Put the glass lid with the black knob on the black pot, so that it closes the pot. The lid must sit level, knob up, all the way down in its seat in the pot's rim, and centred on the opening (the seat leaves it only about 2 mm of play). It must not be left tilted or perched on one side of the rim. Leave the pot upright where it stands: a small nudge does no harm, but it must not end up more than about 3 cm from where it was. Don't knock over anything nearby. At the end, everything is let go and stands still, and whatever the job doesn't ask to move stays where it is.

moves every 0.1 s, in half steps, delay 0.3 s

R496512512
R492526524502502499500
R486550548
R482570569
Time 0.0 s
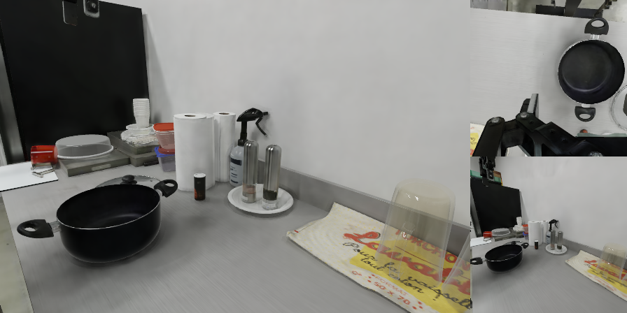C518 R434489378499599489424506565088e345414307

R474590589504504500500
R471604603504506500500
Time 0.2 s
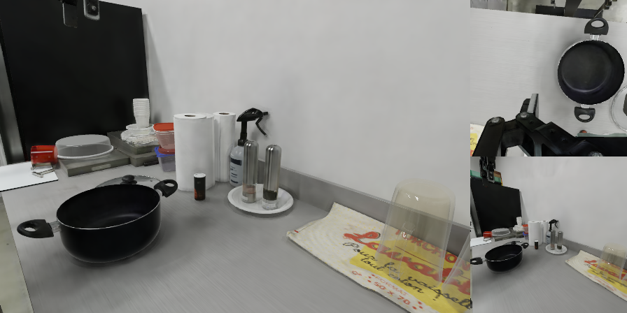C518 R433491380499599489424506564088e345414307

R471610608506506500500
R472612610504506500500
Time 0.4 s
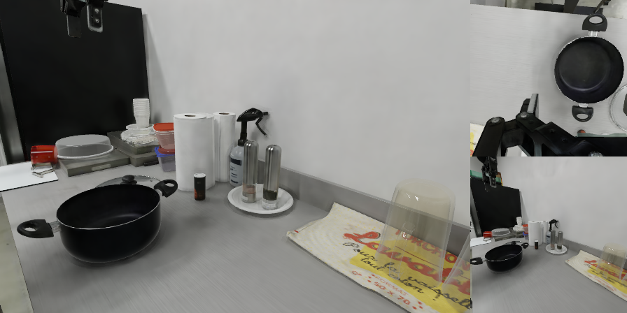C518 R432496384499599489424507564088e346414309

R471610608504506500500
R472610610504506500500
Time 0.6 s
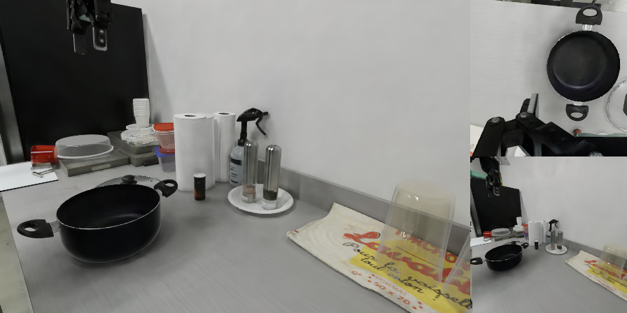C518 R430501389500599489424506564088e348414311

R472608610506506500500
R472610611507506502500
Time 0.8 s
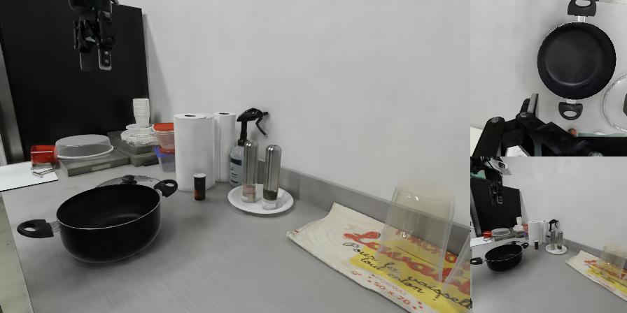C518 R428510397500600490424506565088e351414315

R472610611505508502500
R475608613505508502500
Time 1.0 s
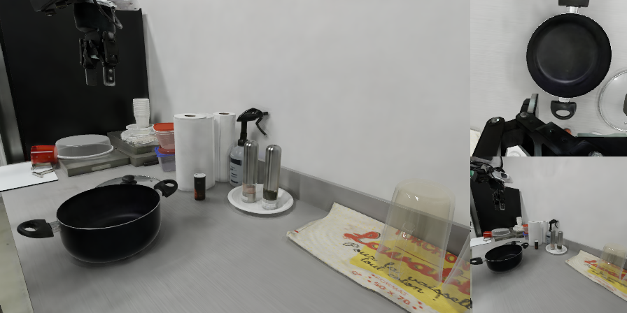C518 R425520407500600491425506565088e356415322

R476606616504506500500
R480606621504506500500
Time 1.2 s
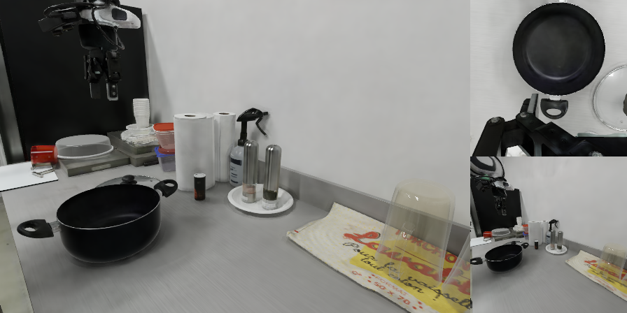C518 R423529414501600492425506566088e360416327

R483606622502506499500
R487608621
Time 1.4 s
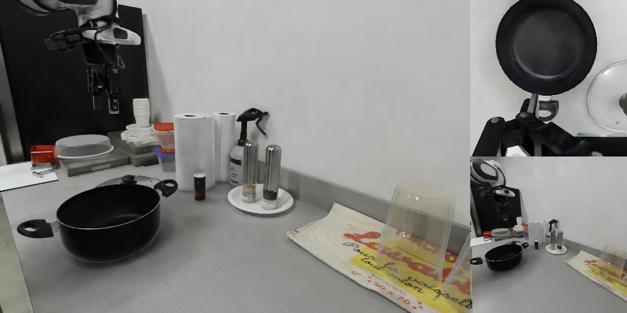C518 R420537421500600493426504567088e364418333

R489610622501504497500
R488612625503504497500
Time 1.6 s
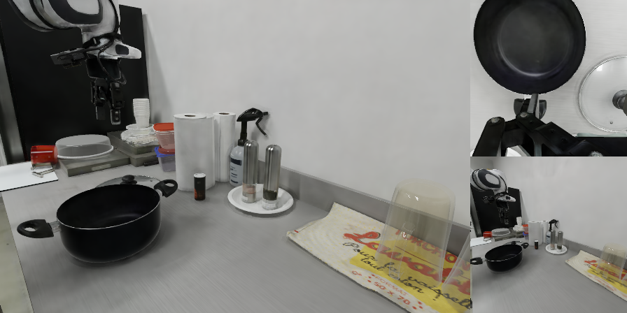C518 R417545429499600495426503568088e368421340

R488612625503504497500
R488614625503504497500
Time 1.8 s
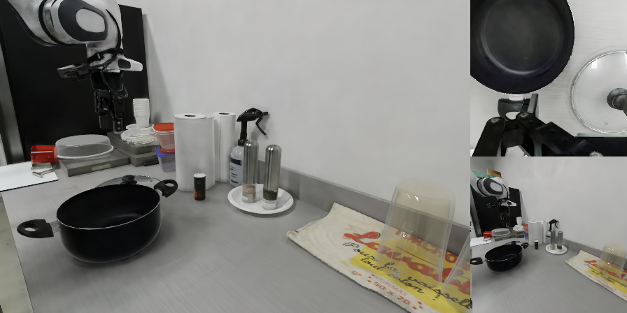C518 R414553436499600495427503568088e372425347

R489614627503504497500
R491614626502504495500
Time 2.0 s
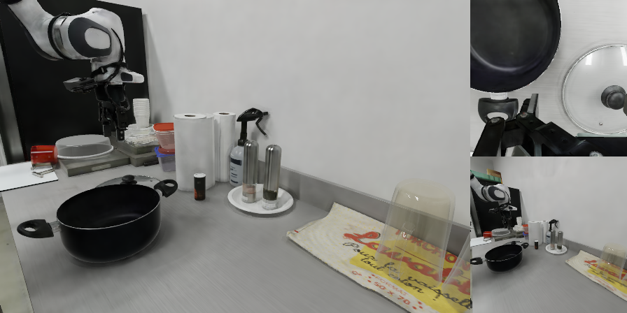C518 R413559442499600495427502569088e374429352

R493608621502504495500
R496600613504504494500
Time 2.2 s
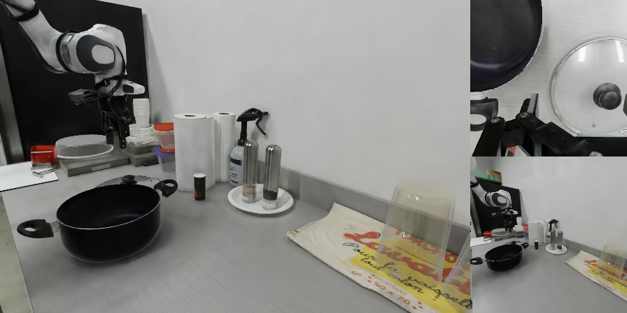C518 R409569451499600496428502569088e377436361

R500586601504504494500
R505574590504504494500
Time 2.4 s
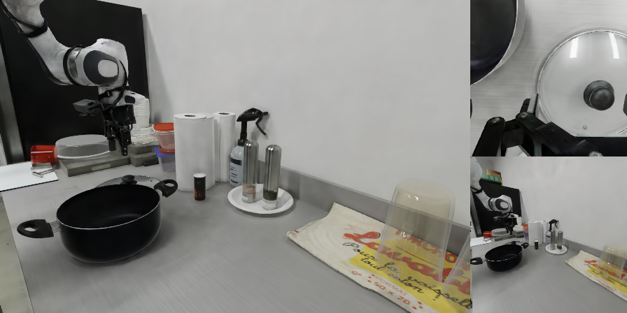C518 R407577459498600497428501570088e379443368

R509556574503504492500
R511542562503504492500
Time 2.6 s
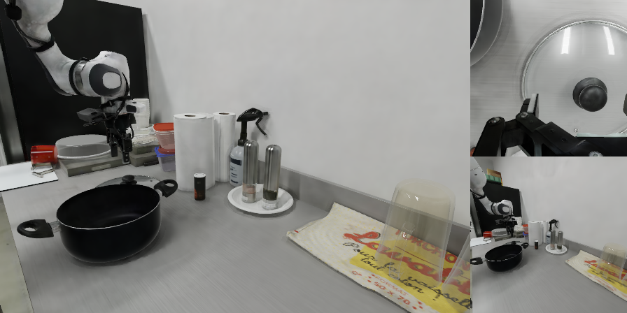C518 R405585466498600497429501570088e380450374

R514528548503504492500
R514518537504504494500
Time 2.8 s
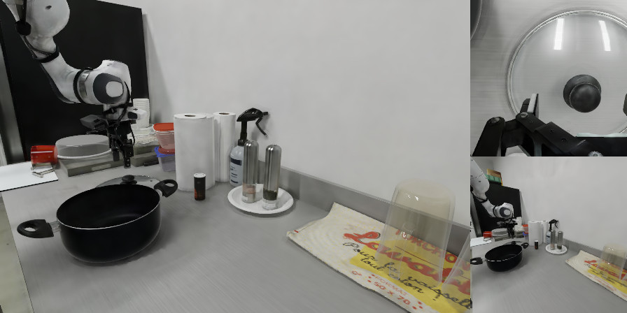C518 R404590471498600498429500570088e380456377

R515510528504504494500
R517504521502504493500
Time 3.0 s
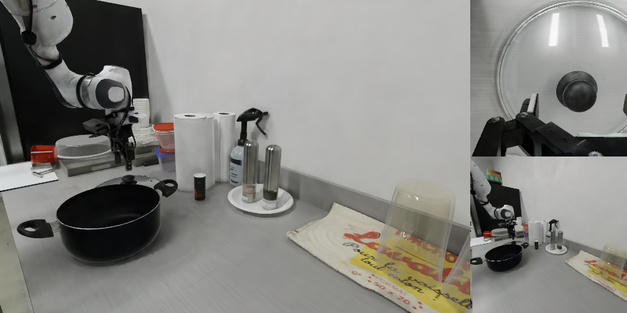C518 R403593473498600498429500571088e380459379

R515500518502502493500
R513500516502502493500
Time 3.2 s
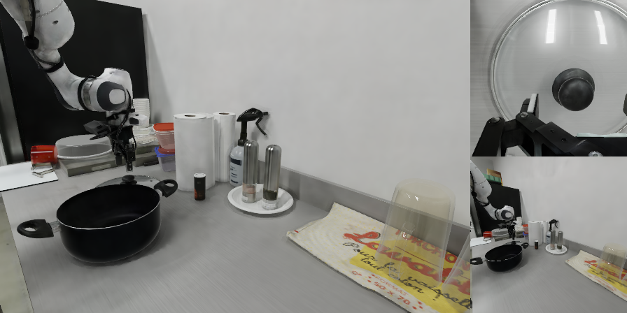C518 R403595476499600499430500571088e380462381

R512500515
R511500513
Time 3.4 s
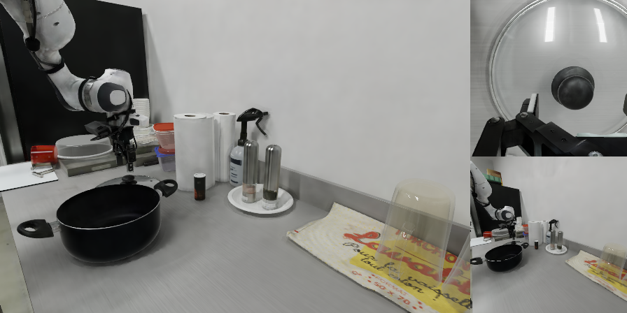C518 R404595476499600500430499572088e380462381

R511500511
R507502508
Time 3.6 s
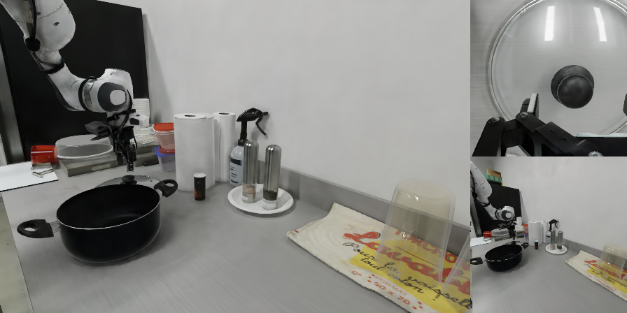C518 R404595477499600500431500572088e380463381

R504502505
hold
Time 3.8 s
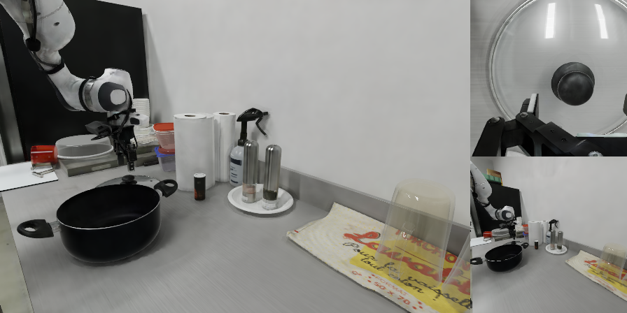C518 R405595477501600500431501572088e379463382

hold
hold
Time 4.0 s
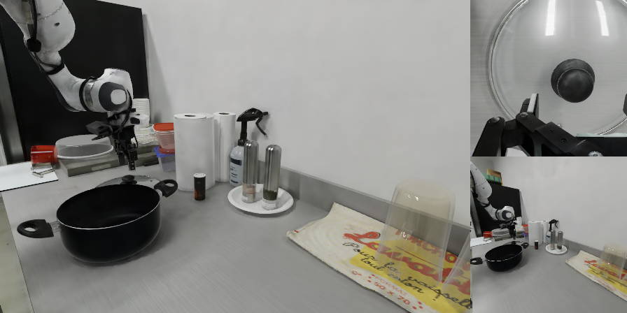C518 R405595478502600500431501572088e379463382

hold
hold
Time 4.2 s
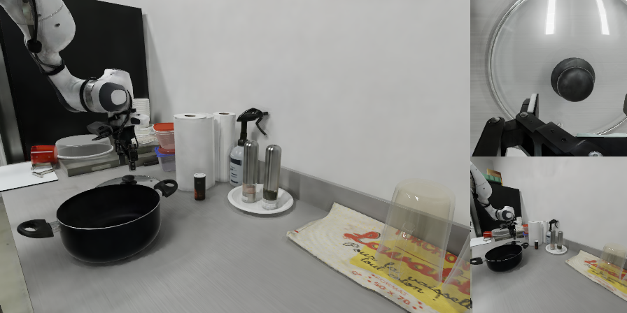C518 R405595478502600500431501572088e379464382

R499504498
R499510496
R499516496
R499520496
R499522496
R499516498
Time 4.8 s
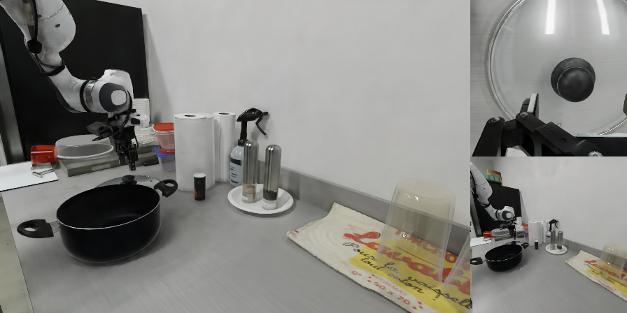C518 R405596478502600500431501572088e379464382

R499516498
R500516500
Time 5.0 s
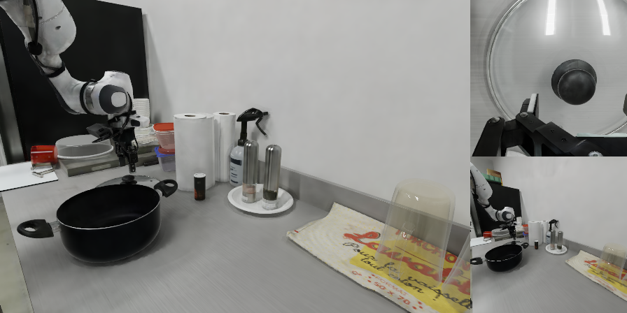C518 R405597478502600500431501572088e379464382

R500518500
R498520501
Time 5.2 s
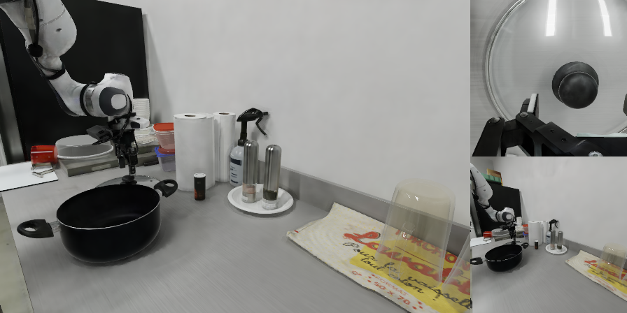C518 R405599478502600500431501572088e379465383

R498520501
R498516501
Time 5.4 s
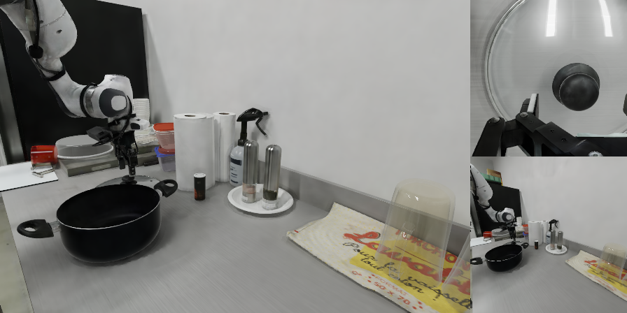C518 R405600477502600500431501572088e379466383

R501514502
R501512502
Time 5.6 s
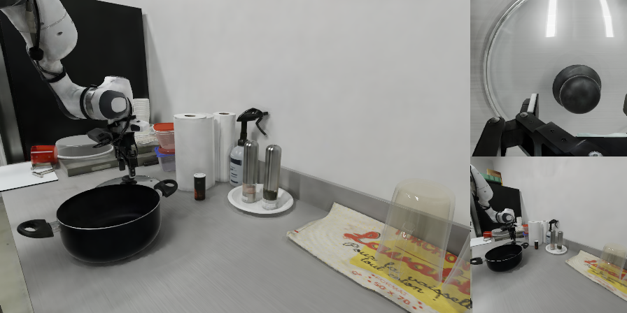C518 R405601477502600500431501572088e379467383

R501508502
R501506502
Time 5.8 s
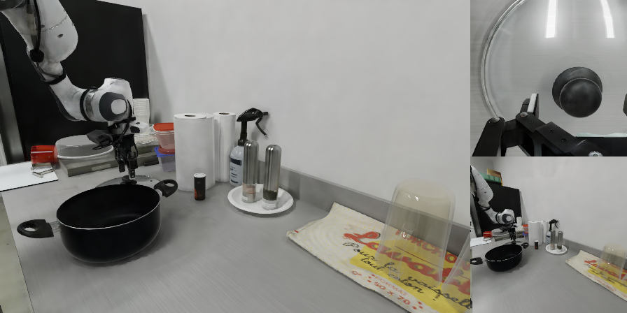C518 R405602477502600500431501572088e380468384

hold
hold
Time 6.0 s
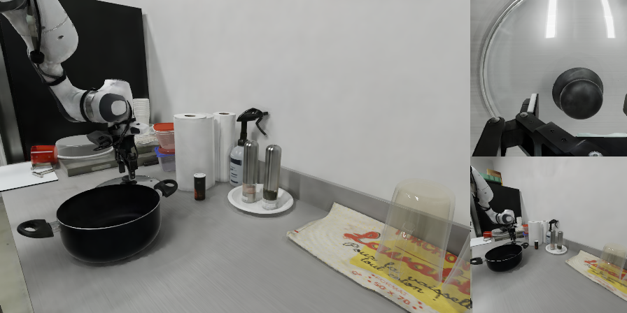C518 R405603477502600500431501572088e380468384

hold
hold
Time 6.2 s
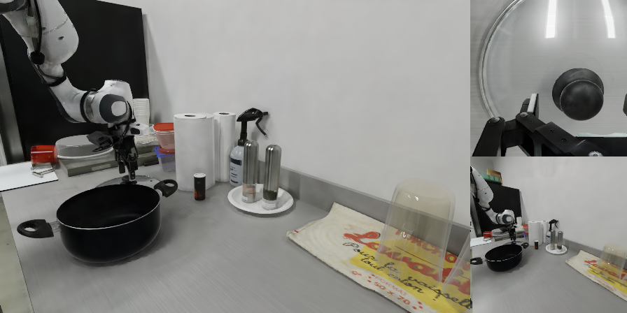C518 R405603477502600500431501572088e380468384

R500500500500500500460
R500500500500500500460
R500500500500500500460
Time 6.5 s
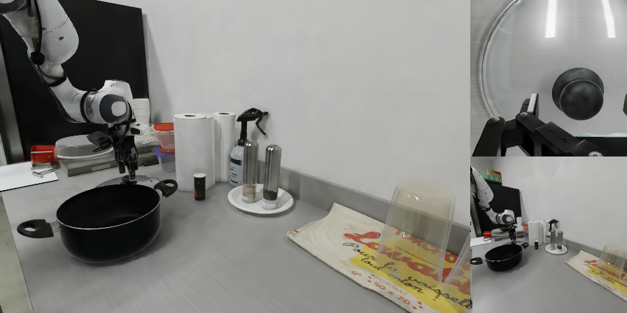C518 R405604477502600500431501572088e380469384

R500500500500500500460
R500500500500500500460
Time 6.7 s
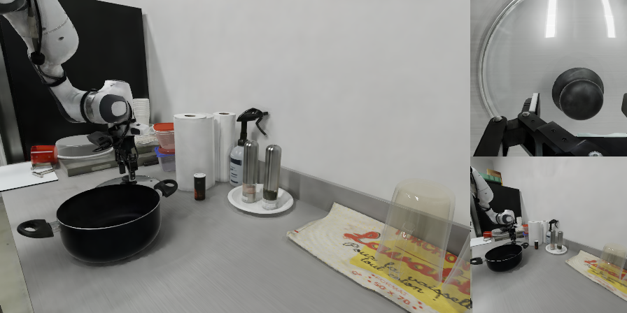C518 R405604477502600500431501572086e380469384

R500500500500500500460
R499500498500500500460
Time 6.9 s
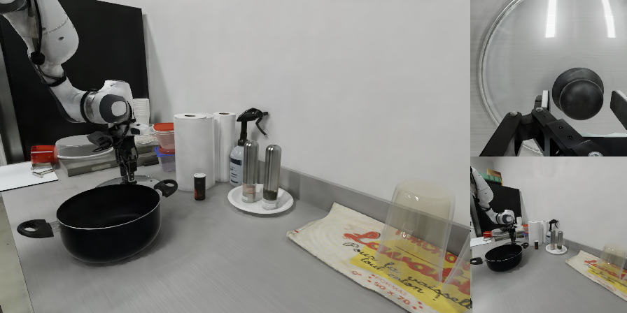C518 R405604477502600500431501572063e380469384

R501500497498500501460
R501500497498500501460
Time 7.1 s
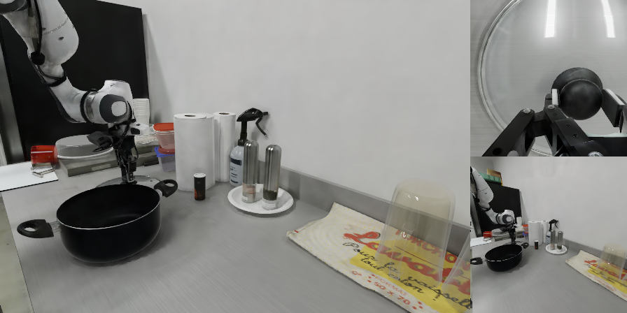C518 R405604478502600500431501572048e380469384

R501500497498500501460
hold
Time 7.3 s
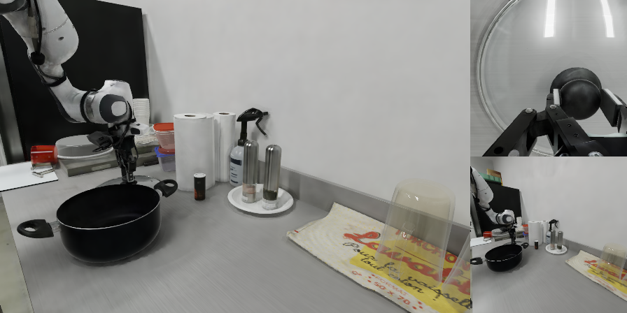C518 R405603478502600500431501572046e379469384

hold
hold
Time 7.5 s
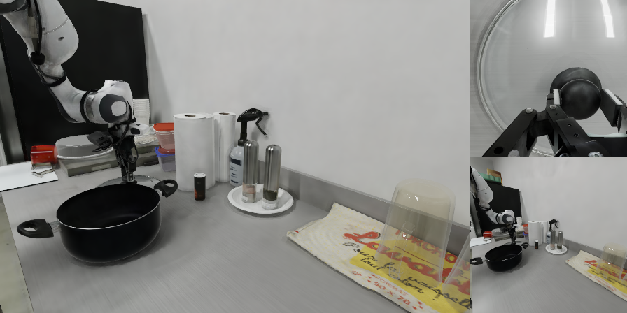C518 R405603478502600500431501572046e379469384

hold
R501492497
R501484497
R501462497
R499438498
R499400498
R497366499
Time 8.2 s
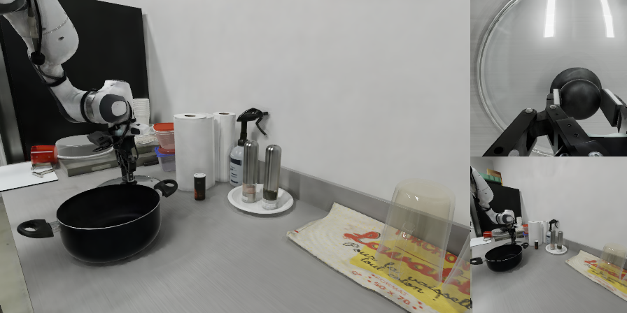C518 R405603478502600500431501572046e379469384

R497334497
R491318493
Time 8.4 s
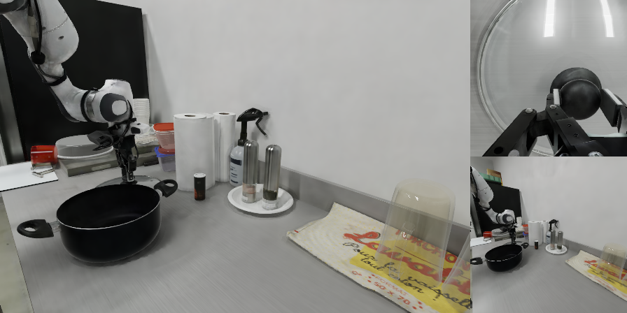C518 R405602477502600499431502572046e379468384

R487318473
R485324455
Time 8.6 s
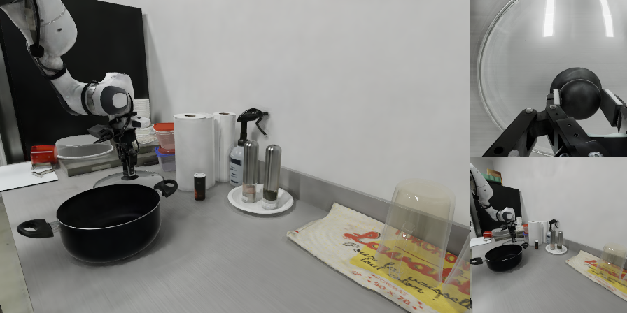C518 R406595479503600499431503572046e379465382

R493366410501500508490
R503404374501498508490
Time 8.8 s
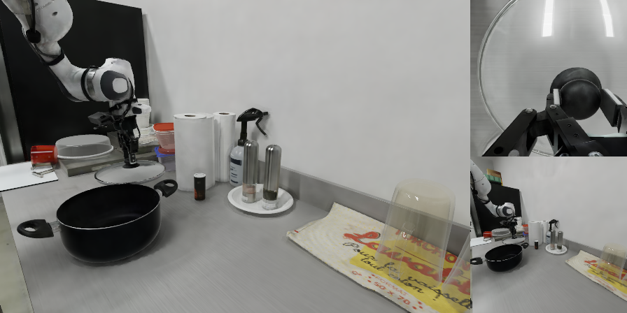C518 R407587480504600499431503572046e378460381

R510446344502498510490
R512470330502496510490
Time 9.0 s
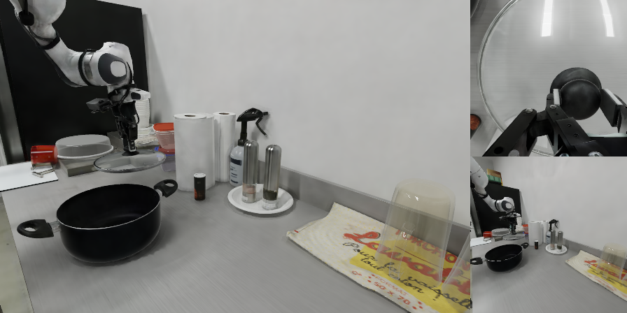C518 R408575480505600499431504573046e377454378

R512480330504496509490
R508480332505496509490
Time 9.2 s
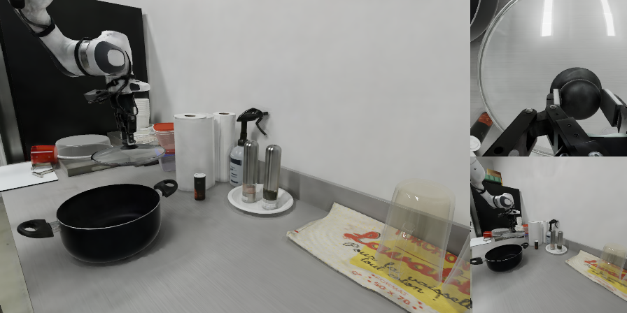C518 R410568475505600499432504573046e377447373

R508478336507496506490
R506476339507496506490
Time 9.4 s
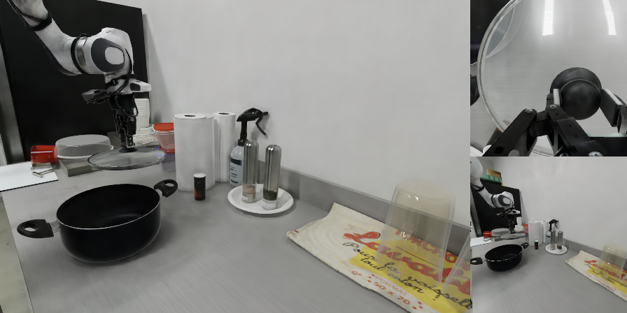C518 R414568461503600496432505573046e378441366

R509474340507496506490
R512476341506496504490
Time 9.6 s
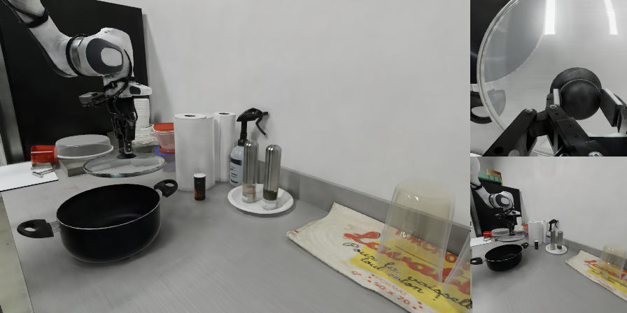C518 R417569449501600495432505573046e378436361

R511476352508496503490
R509476363508496503490
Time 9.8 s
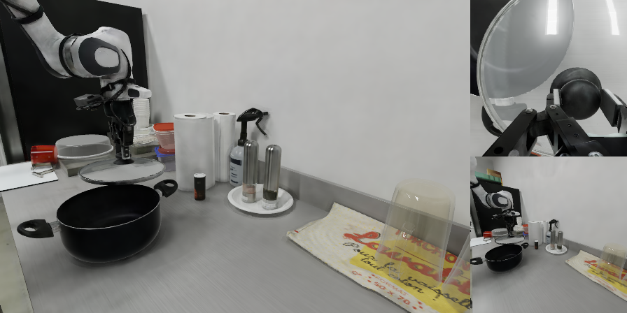C518 R418569441501600494432504573046e378433357

R505476385508496503490
R503476402507498502490
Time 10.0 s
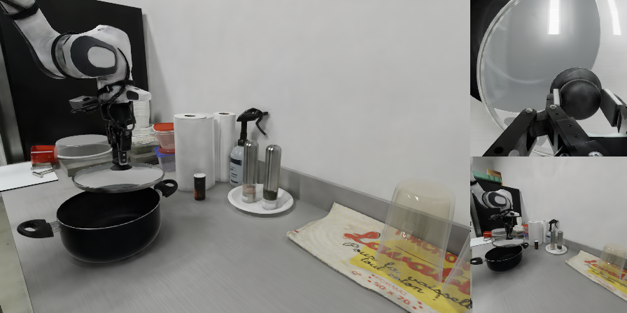C518 R421570428499600493432504573046e378430351

R497476426509498501490
R495476442509498501490
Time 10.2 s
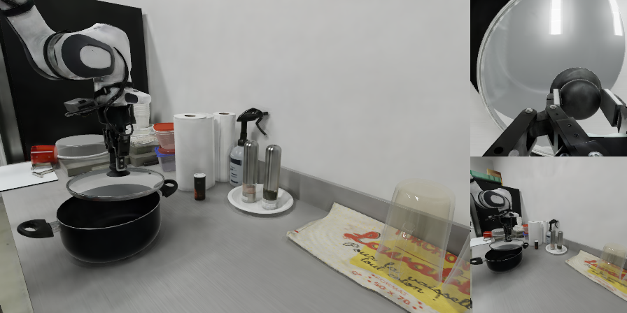C518 R424571418498600493432504573046e378427347

R490476459511496500490
R490476469510496498490
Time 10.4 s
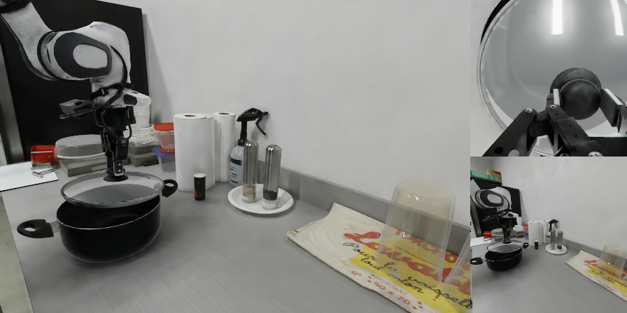C518 R425571411497600492432504573046e377426344

R490476480510496498490
R491476487508498499490
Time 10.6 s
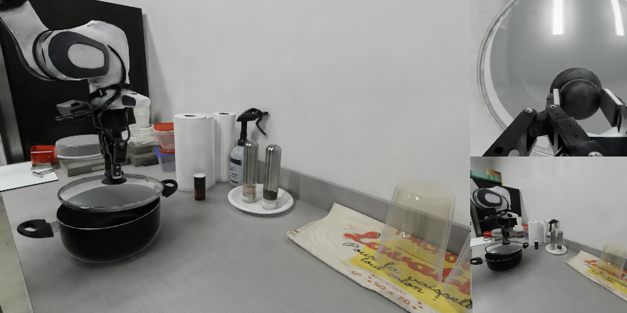C518 R426571407497600492432504573046e377425343

R489476489508498499490
R490476491508498499490
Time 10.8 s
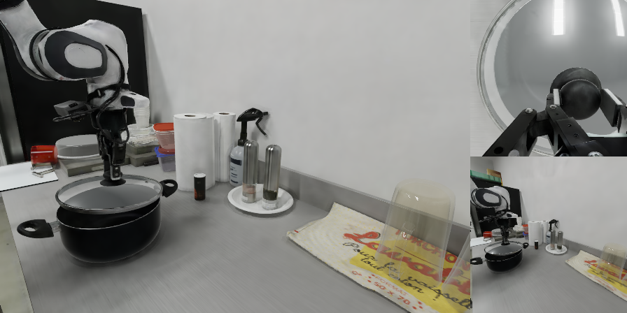C518 R426571406497600493432503573046e376424342

R490476491508498499490
R490476491508498499490
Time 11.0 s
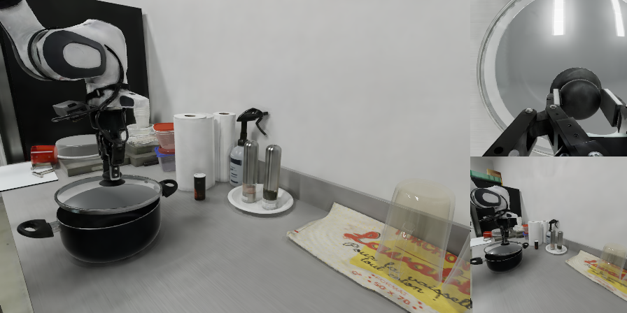C518 R425571405497600493431503573046e376424342

R492478490508498499490
R493482492
R496488495
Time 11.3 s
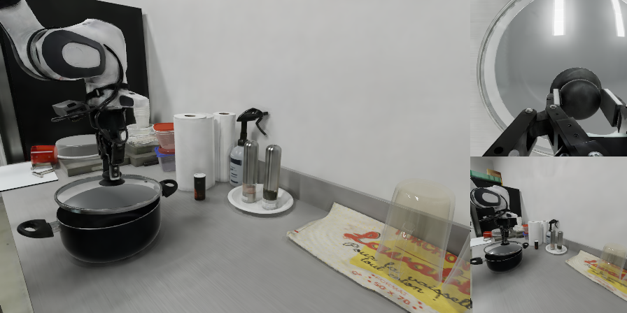C518 R425570405497600493431503573046e376424341

R496496501
R500500504
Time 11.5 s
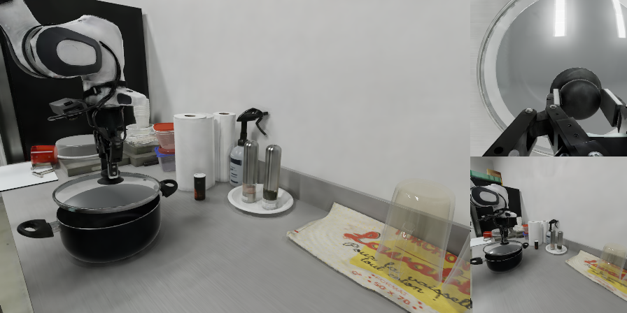C518 R425569404497600495431502572046e374423340

R500504506
R502506506
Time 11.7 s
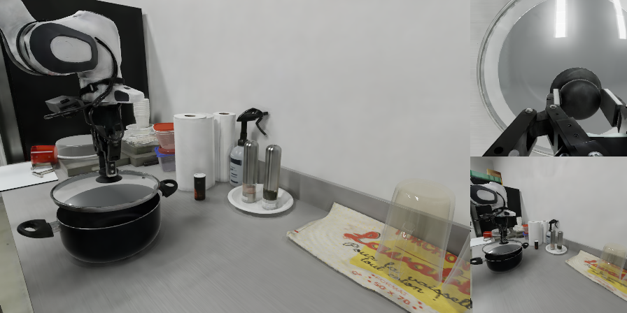C518 R424567404498600496431501572046e373422338

R504506505
R503506503
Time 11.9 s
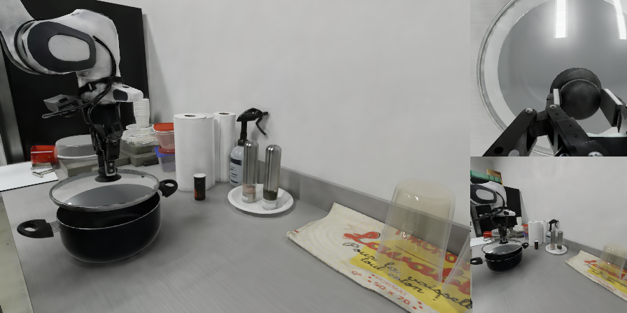C518 R424567404498600497431501572046e373421338

R503506503
R500520506
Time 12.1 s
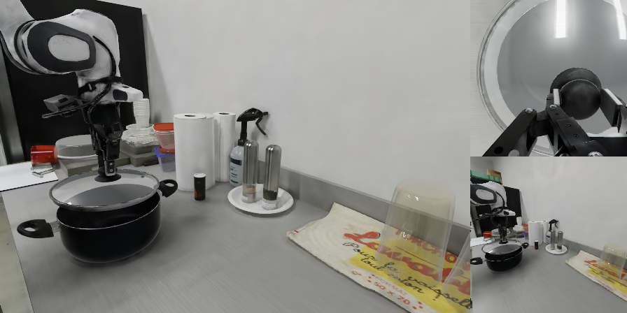C518 R424567404498600497431501572046e373421338

R497536508
R497544508
R498546505
R500540504
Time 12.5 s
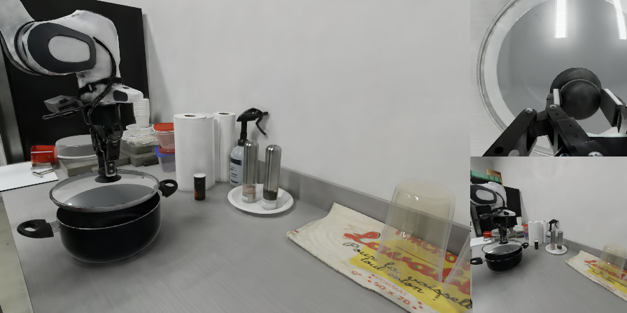C518 R424568404498600497431501572046e373422338

R502532506
R504522505
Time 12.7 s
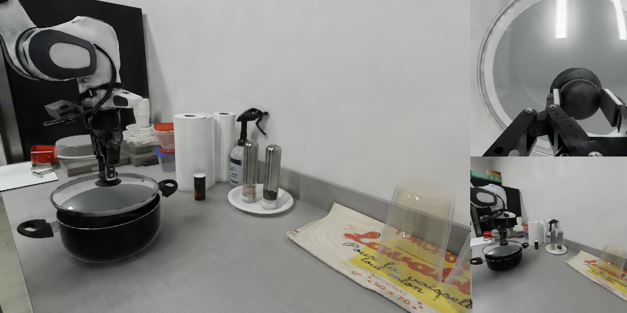C518 R423571404497600497431500572046e375423340

R507516506
R509510507
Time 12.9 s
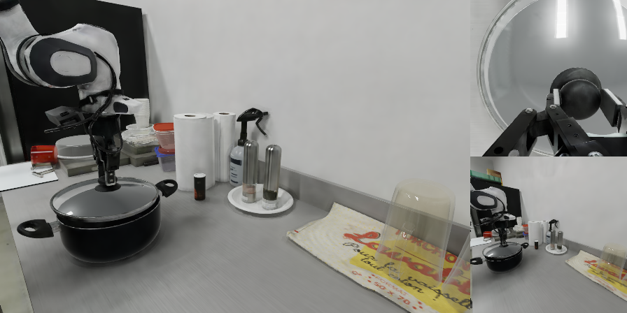C518 R423574404497600497431500572046e376424341

R510508509
R513506510
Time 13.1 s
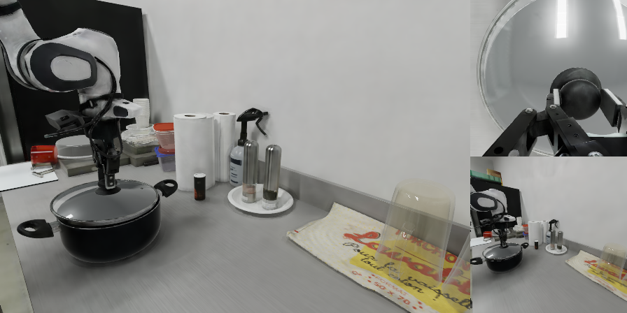C518 R423576404497600497431500572046e377425342

R513506510
R514506509
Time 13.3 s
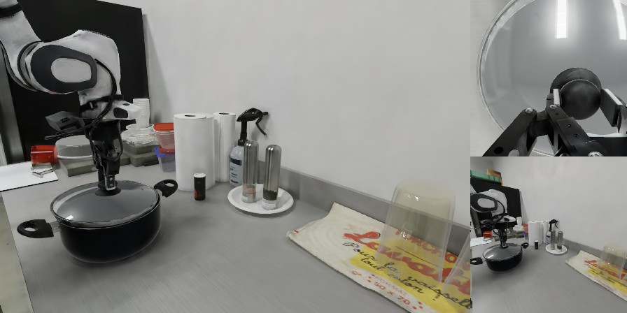C518 R423576404497600497431500572046e378425343

R514506508
R511510506
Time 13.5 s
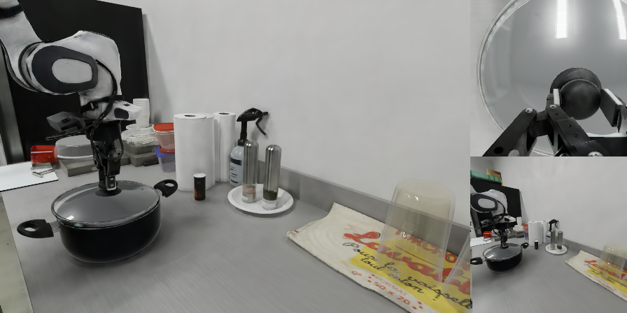C518 R423577405497600497431500572046e378425343

R510512505500500496490
R508512503502500493490
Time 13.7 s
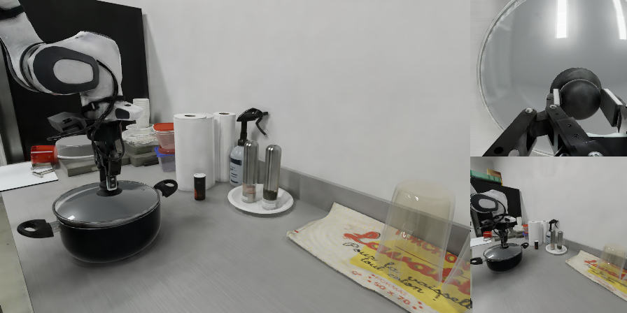C518 R423577405497600498431500572046e378426343

R506514500503500492490
R503516497503500490490
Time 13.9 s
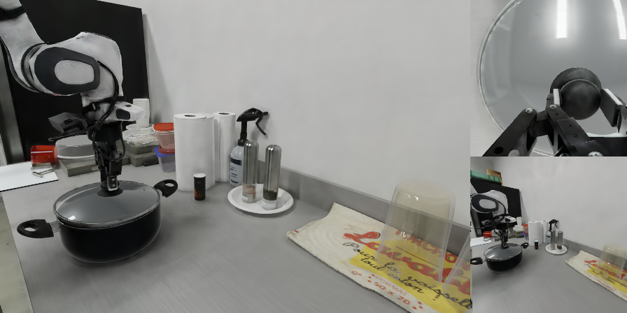C518 R423577405497600498431499572046e379426344

R502518493503500490490
R502516493500500494490
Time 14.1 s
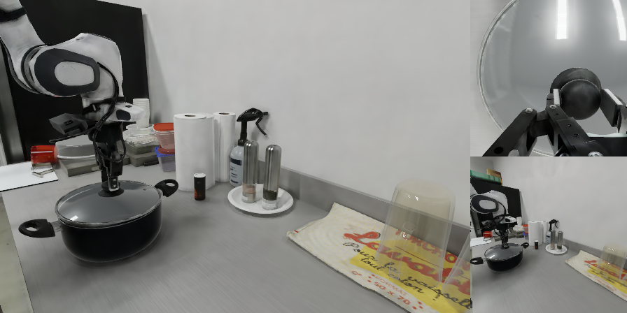C518 R424578406498600499431499572046e379426344

R499514492
R499514492
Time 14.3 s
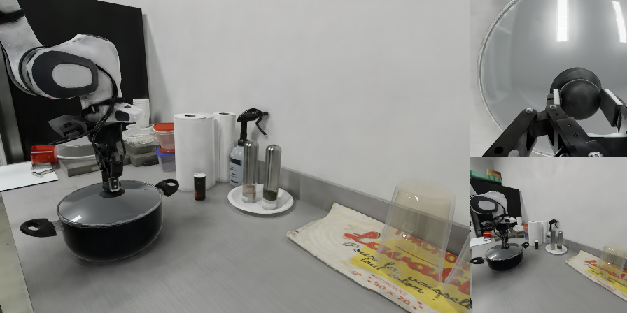C518 R424578406499600500431499572046e379426344

R499514492
R499514492
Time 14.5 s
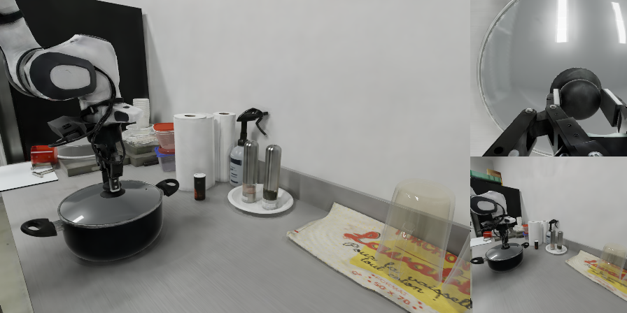C518 R424578406500600502430499572046e379426344

R499514492
R499512492
R499512492
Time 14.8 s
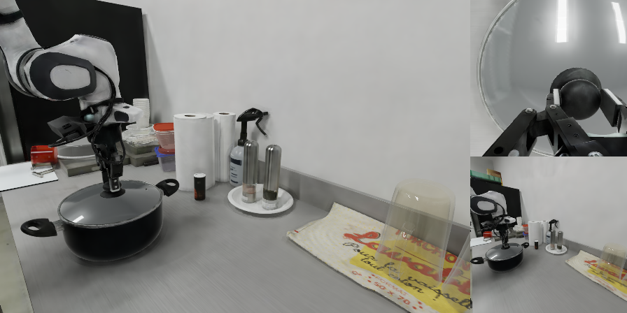C518 R424578406500600502430499572046e379426344

R499510492
R499510492
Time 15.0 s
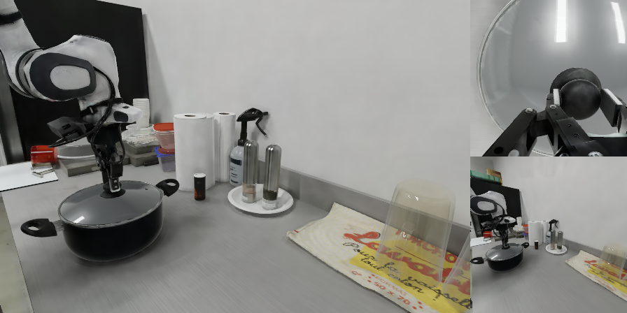C518 R424579406501600502430499572046e379426344

R499510492
R498510490
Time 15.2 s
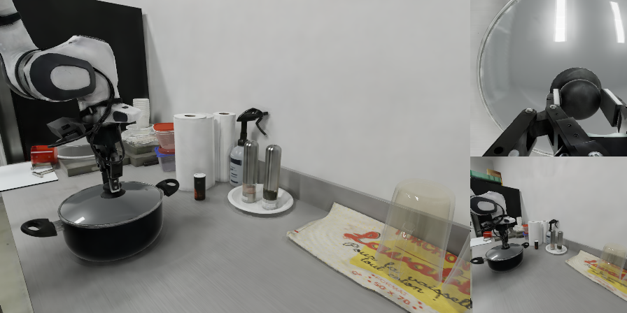C518 R424579406502600501430500572046e379426345

R498510490498502501519
R499510492498502501519
R498510490498502501519
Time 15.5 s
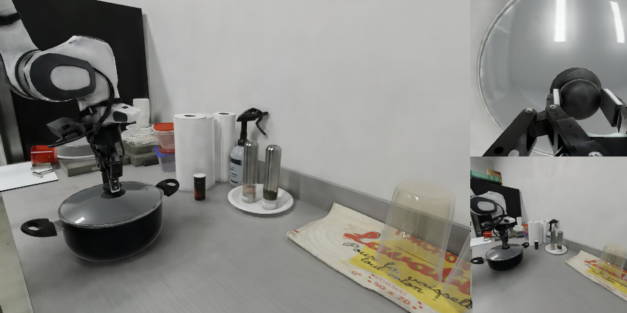C518 R424579406502600501430501572046e379426345

R498506494498500501513
R497498503
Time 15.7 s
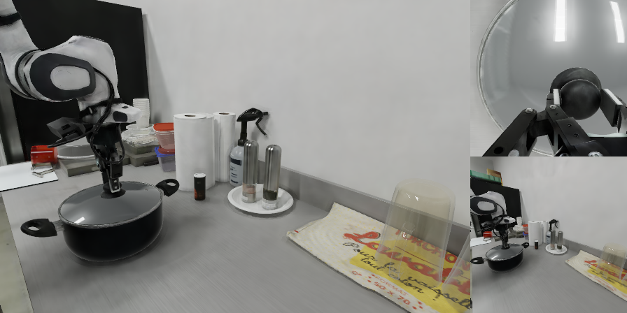C518 R424579406502600501431501572050e379427345

R497492508
R498490507
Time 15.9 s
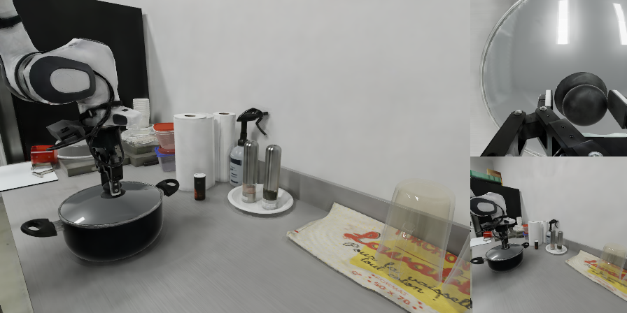C518 R425581405502600500431501572064e380427345

R500490506
R502490506
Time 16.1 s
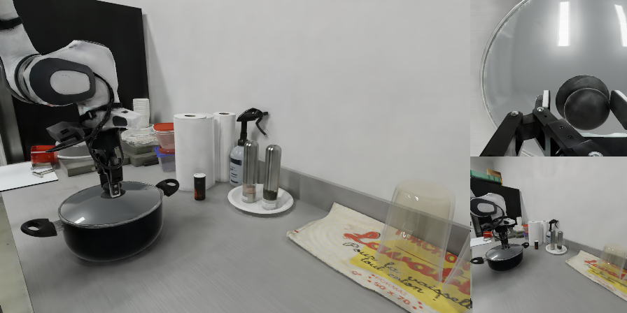C518 R424581404501600500431501572066e380427345

R501492504
R501494502
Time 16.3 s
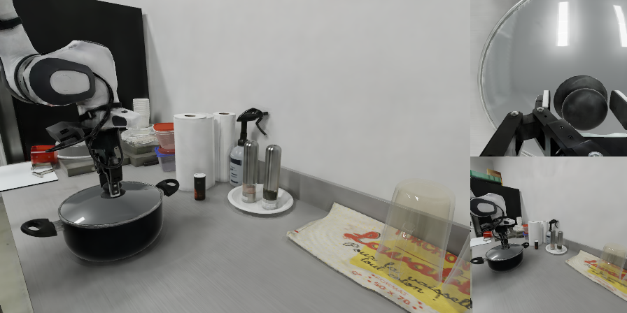C518 R424581405501600500431501572066e380427346

hold
R498480501500500500505
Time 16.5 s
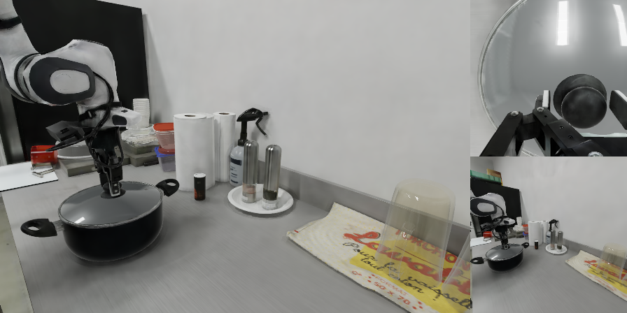C518 R424581405502600500431501572066e380427345

R497464499500500500505
R497424497498500501510
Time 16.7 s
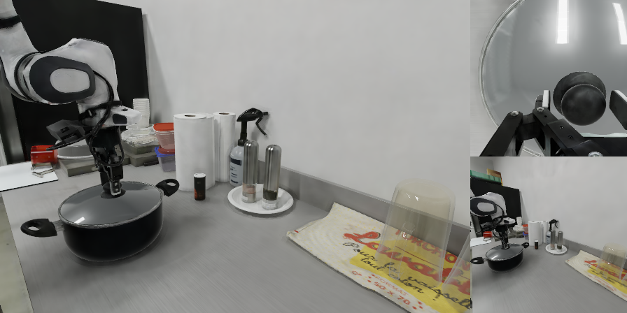C518 R424580405502600500431501572066e379427345

R495390493499500503506
R495380491499502503510
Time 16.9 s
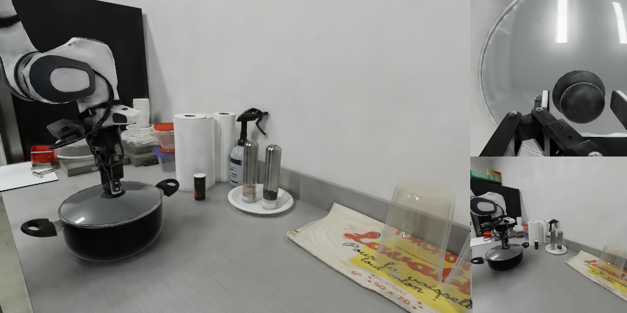C518 R425579406502600501431501572069e379426345

R495384491501502502505
R492414490501502504511
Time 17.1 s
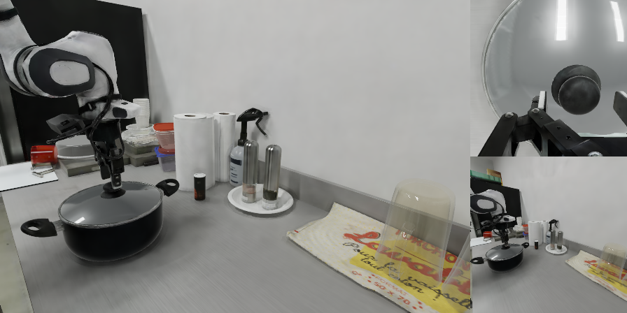C518 R425575406503600501430502572075e376425342

R489444489500500504506
R487474488500500506506
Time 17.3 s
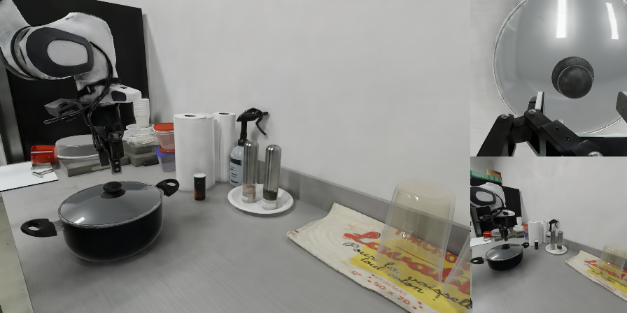C518 R425566407504600500431502572080e372421338

R487494490500500506500
R489504489500500506500
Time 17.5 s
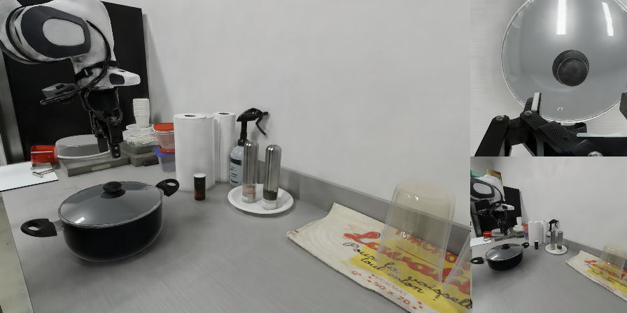C518 R426558407505600500431503572086e368419334

R489506489500500506500
R489506489500500506500
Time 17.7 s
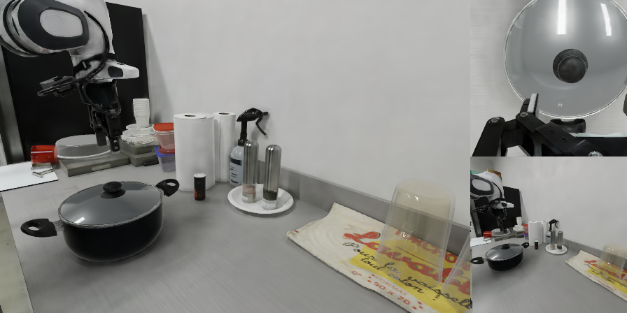C518 R426556407505600500431503572088e366418332

R490506491500500506500
R491506493500498506500
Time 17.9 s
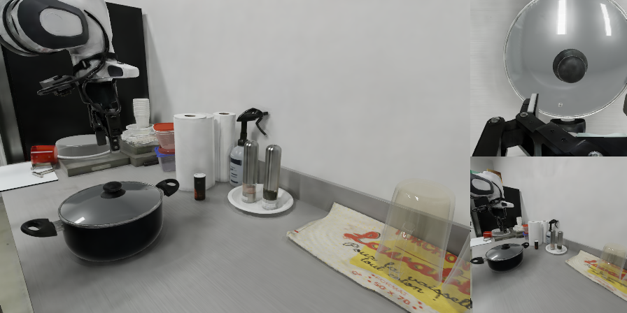C518 R426555407505600500431503572088e366418332

R493504494
R497502497
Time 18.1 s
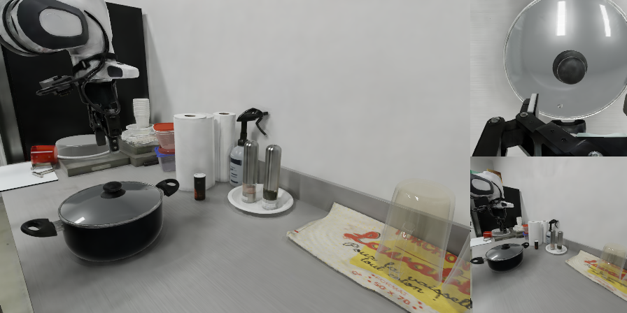C518 R425556406504600500431503573088e366418332

hold
hold
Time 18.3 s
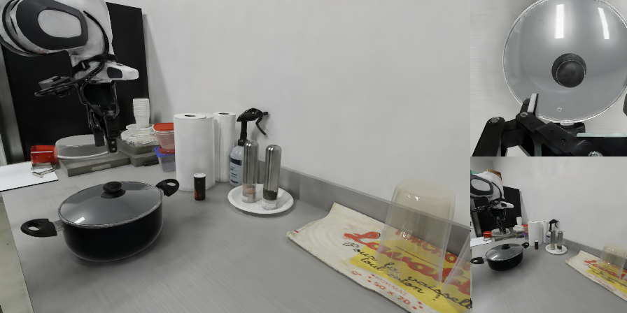C518 R424556406502600500431502573088e366418332

hold
hold
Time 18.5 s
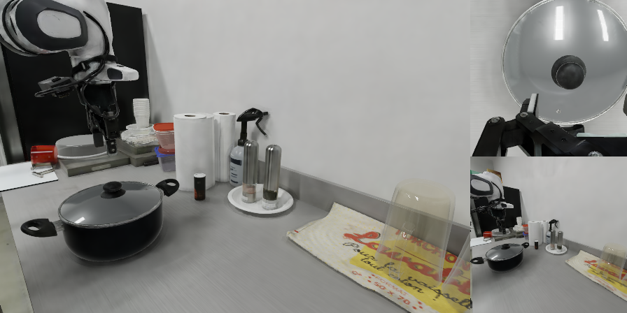C518 R424556405502600500431501572088e366418332

hold
hold
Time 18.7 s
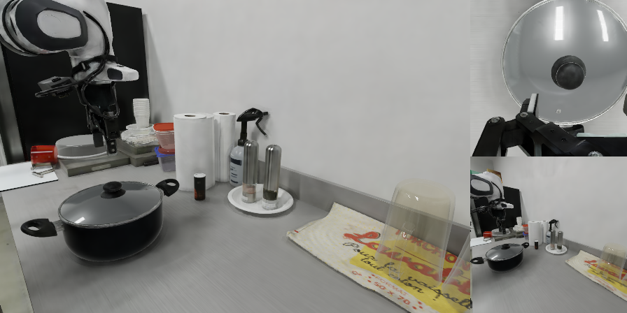C518 R424556405502600500431501572088e366418332

hold
hold
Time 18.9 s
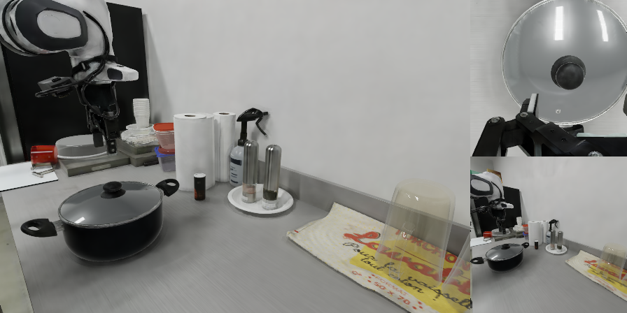C518 R424556405502600500431501572088e366418332

hold
hold
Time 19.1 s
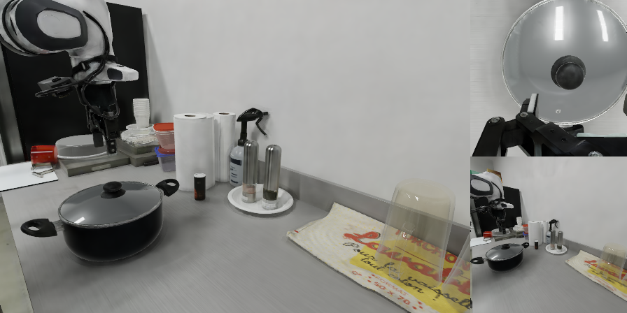C518 R424556405502600500431501572088e366418332

hold
hold
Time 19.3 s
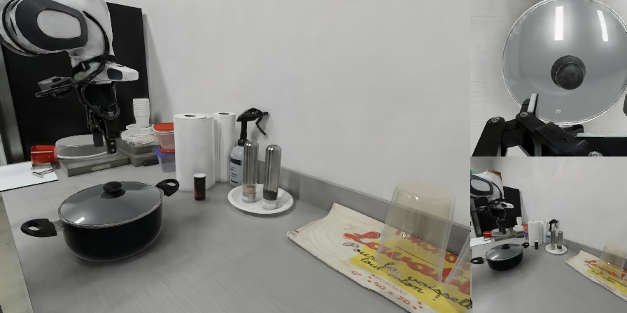C518 R424556405502600500431501572088e366418332

hold
hold
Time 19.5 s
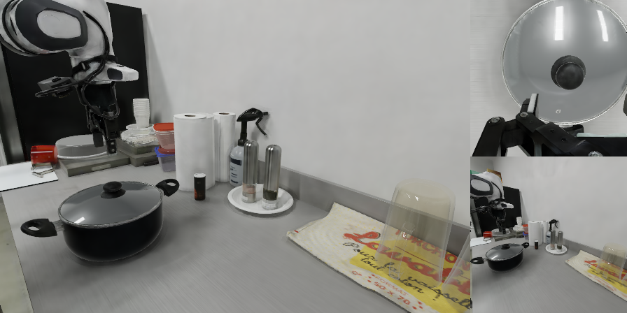C518 R424556405502600500431501572088e366418332

done
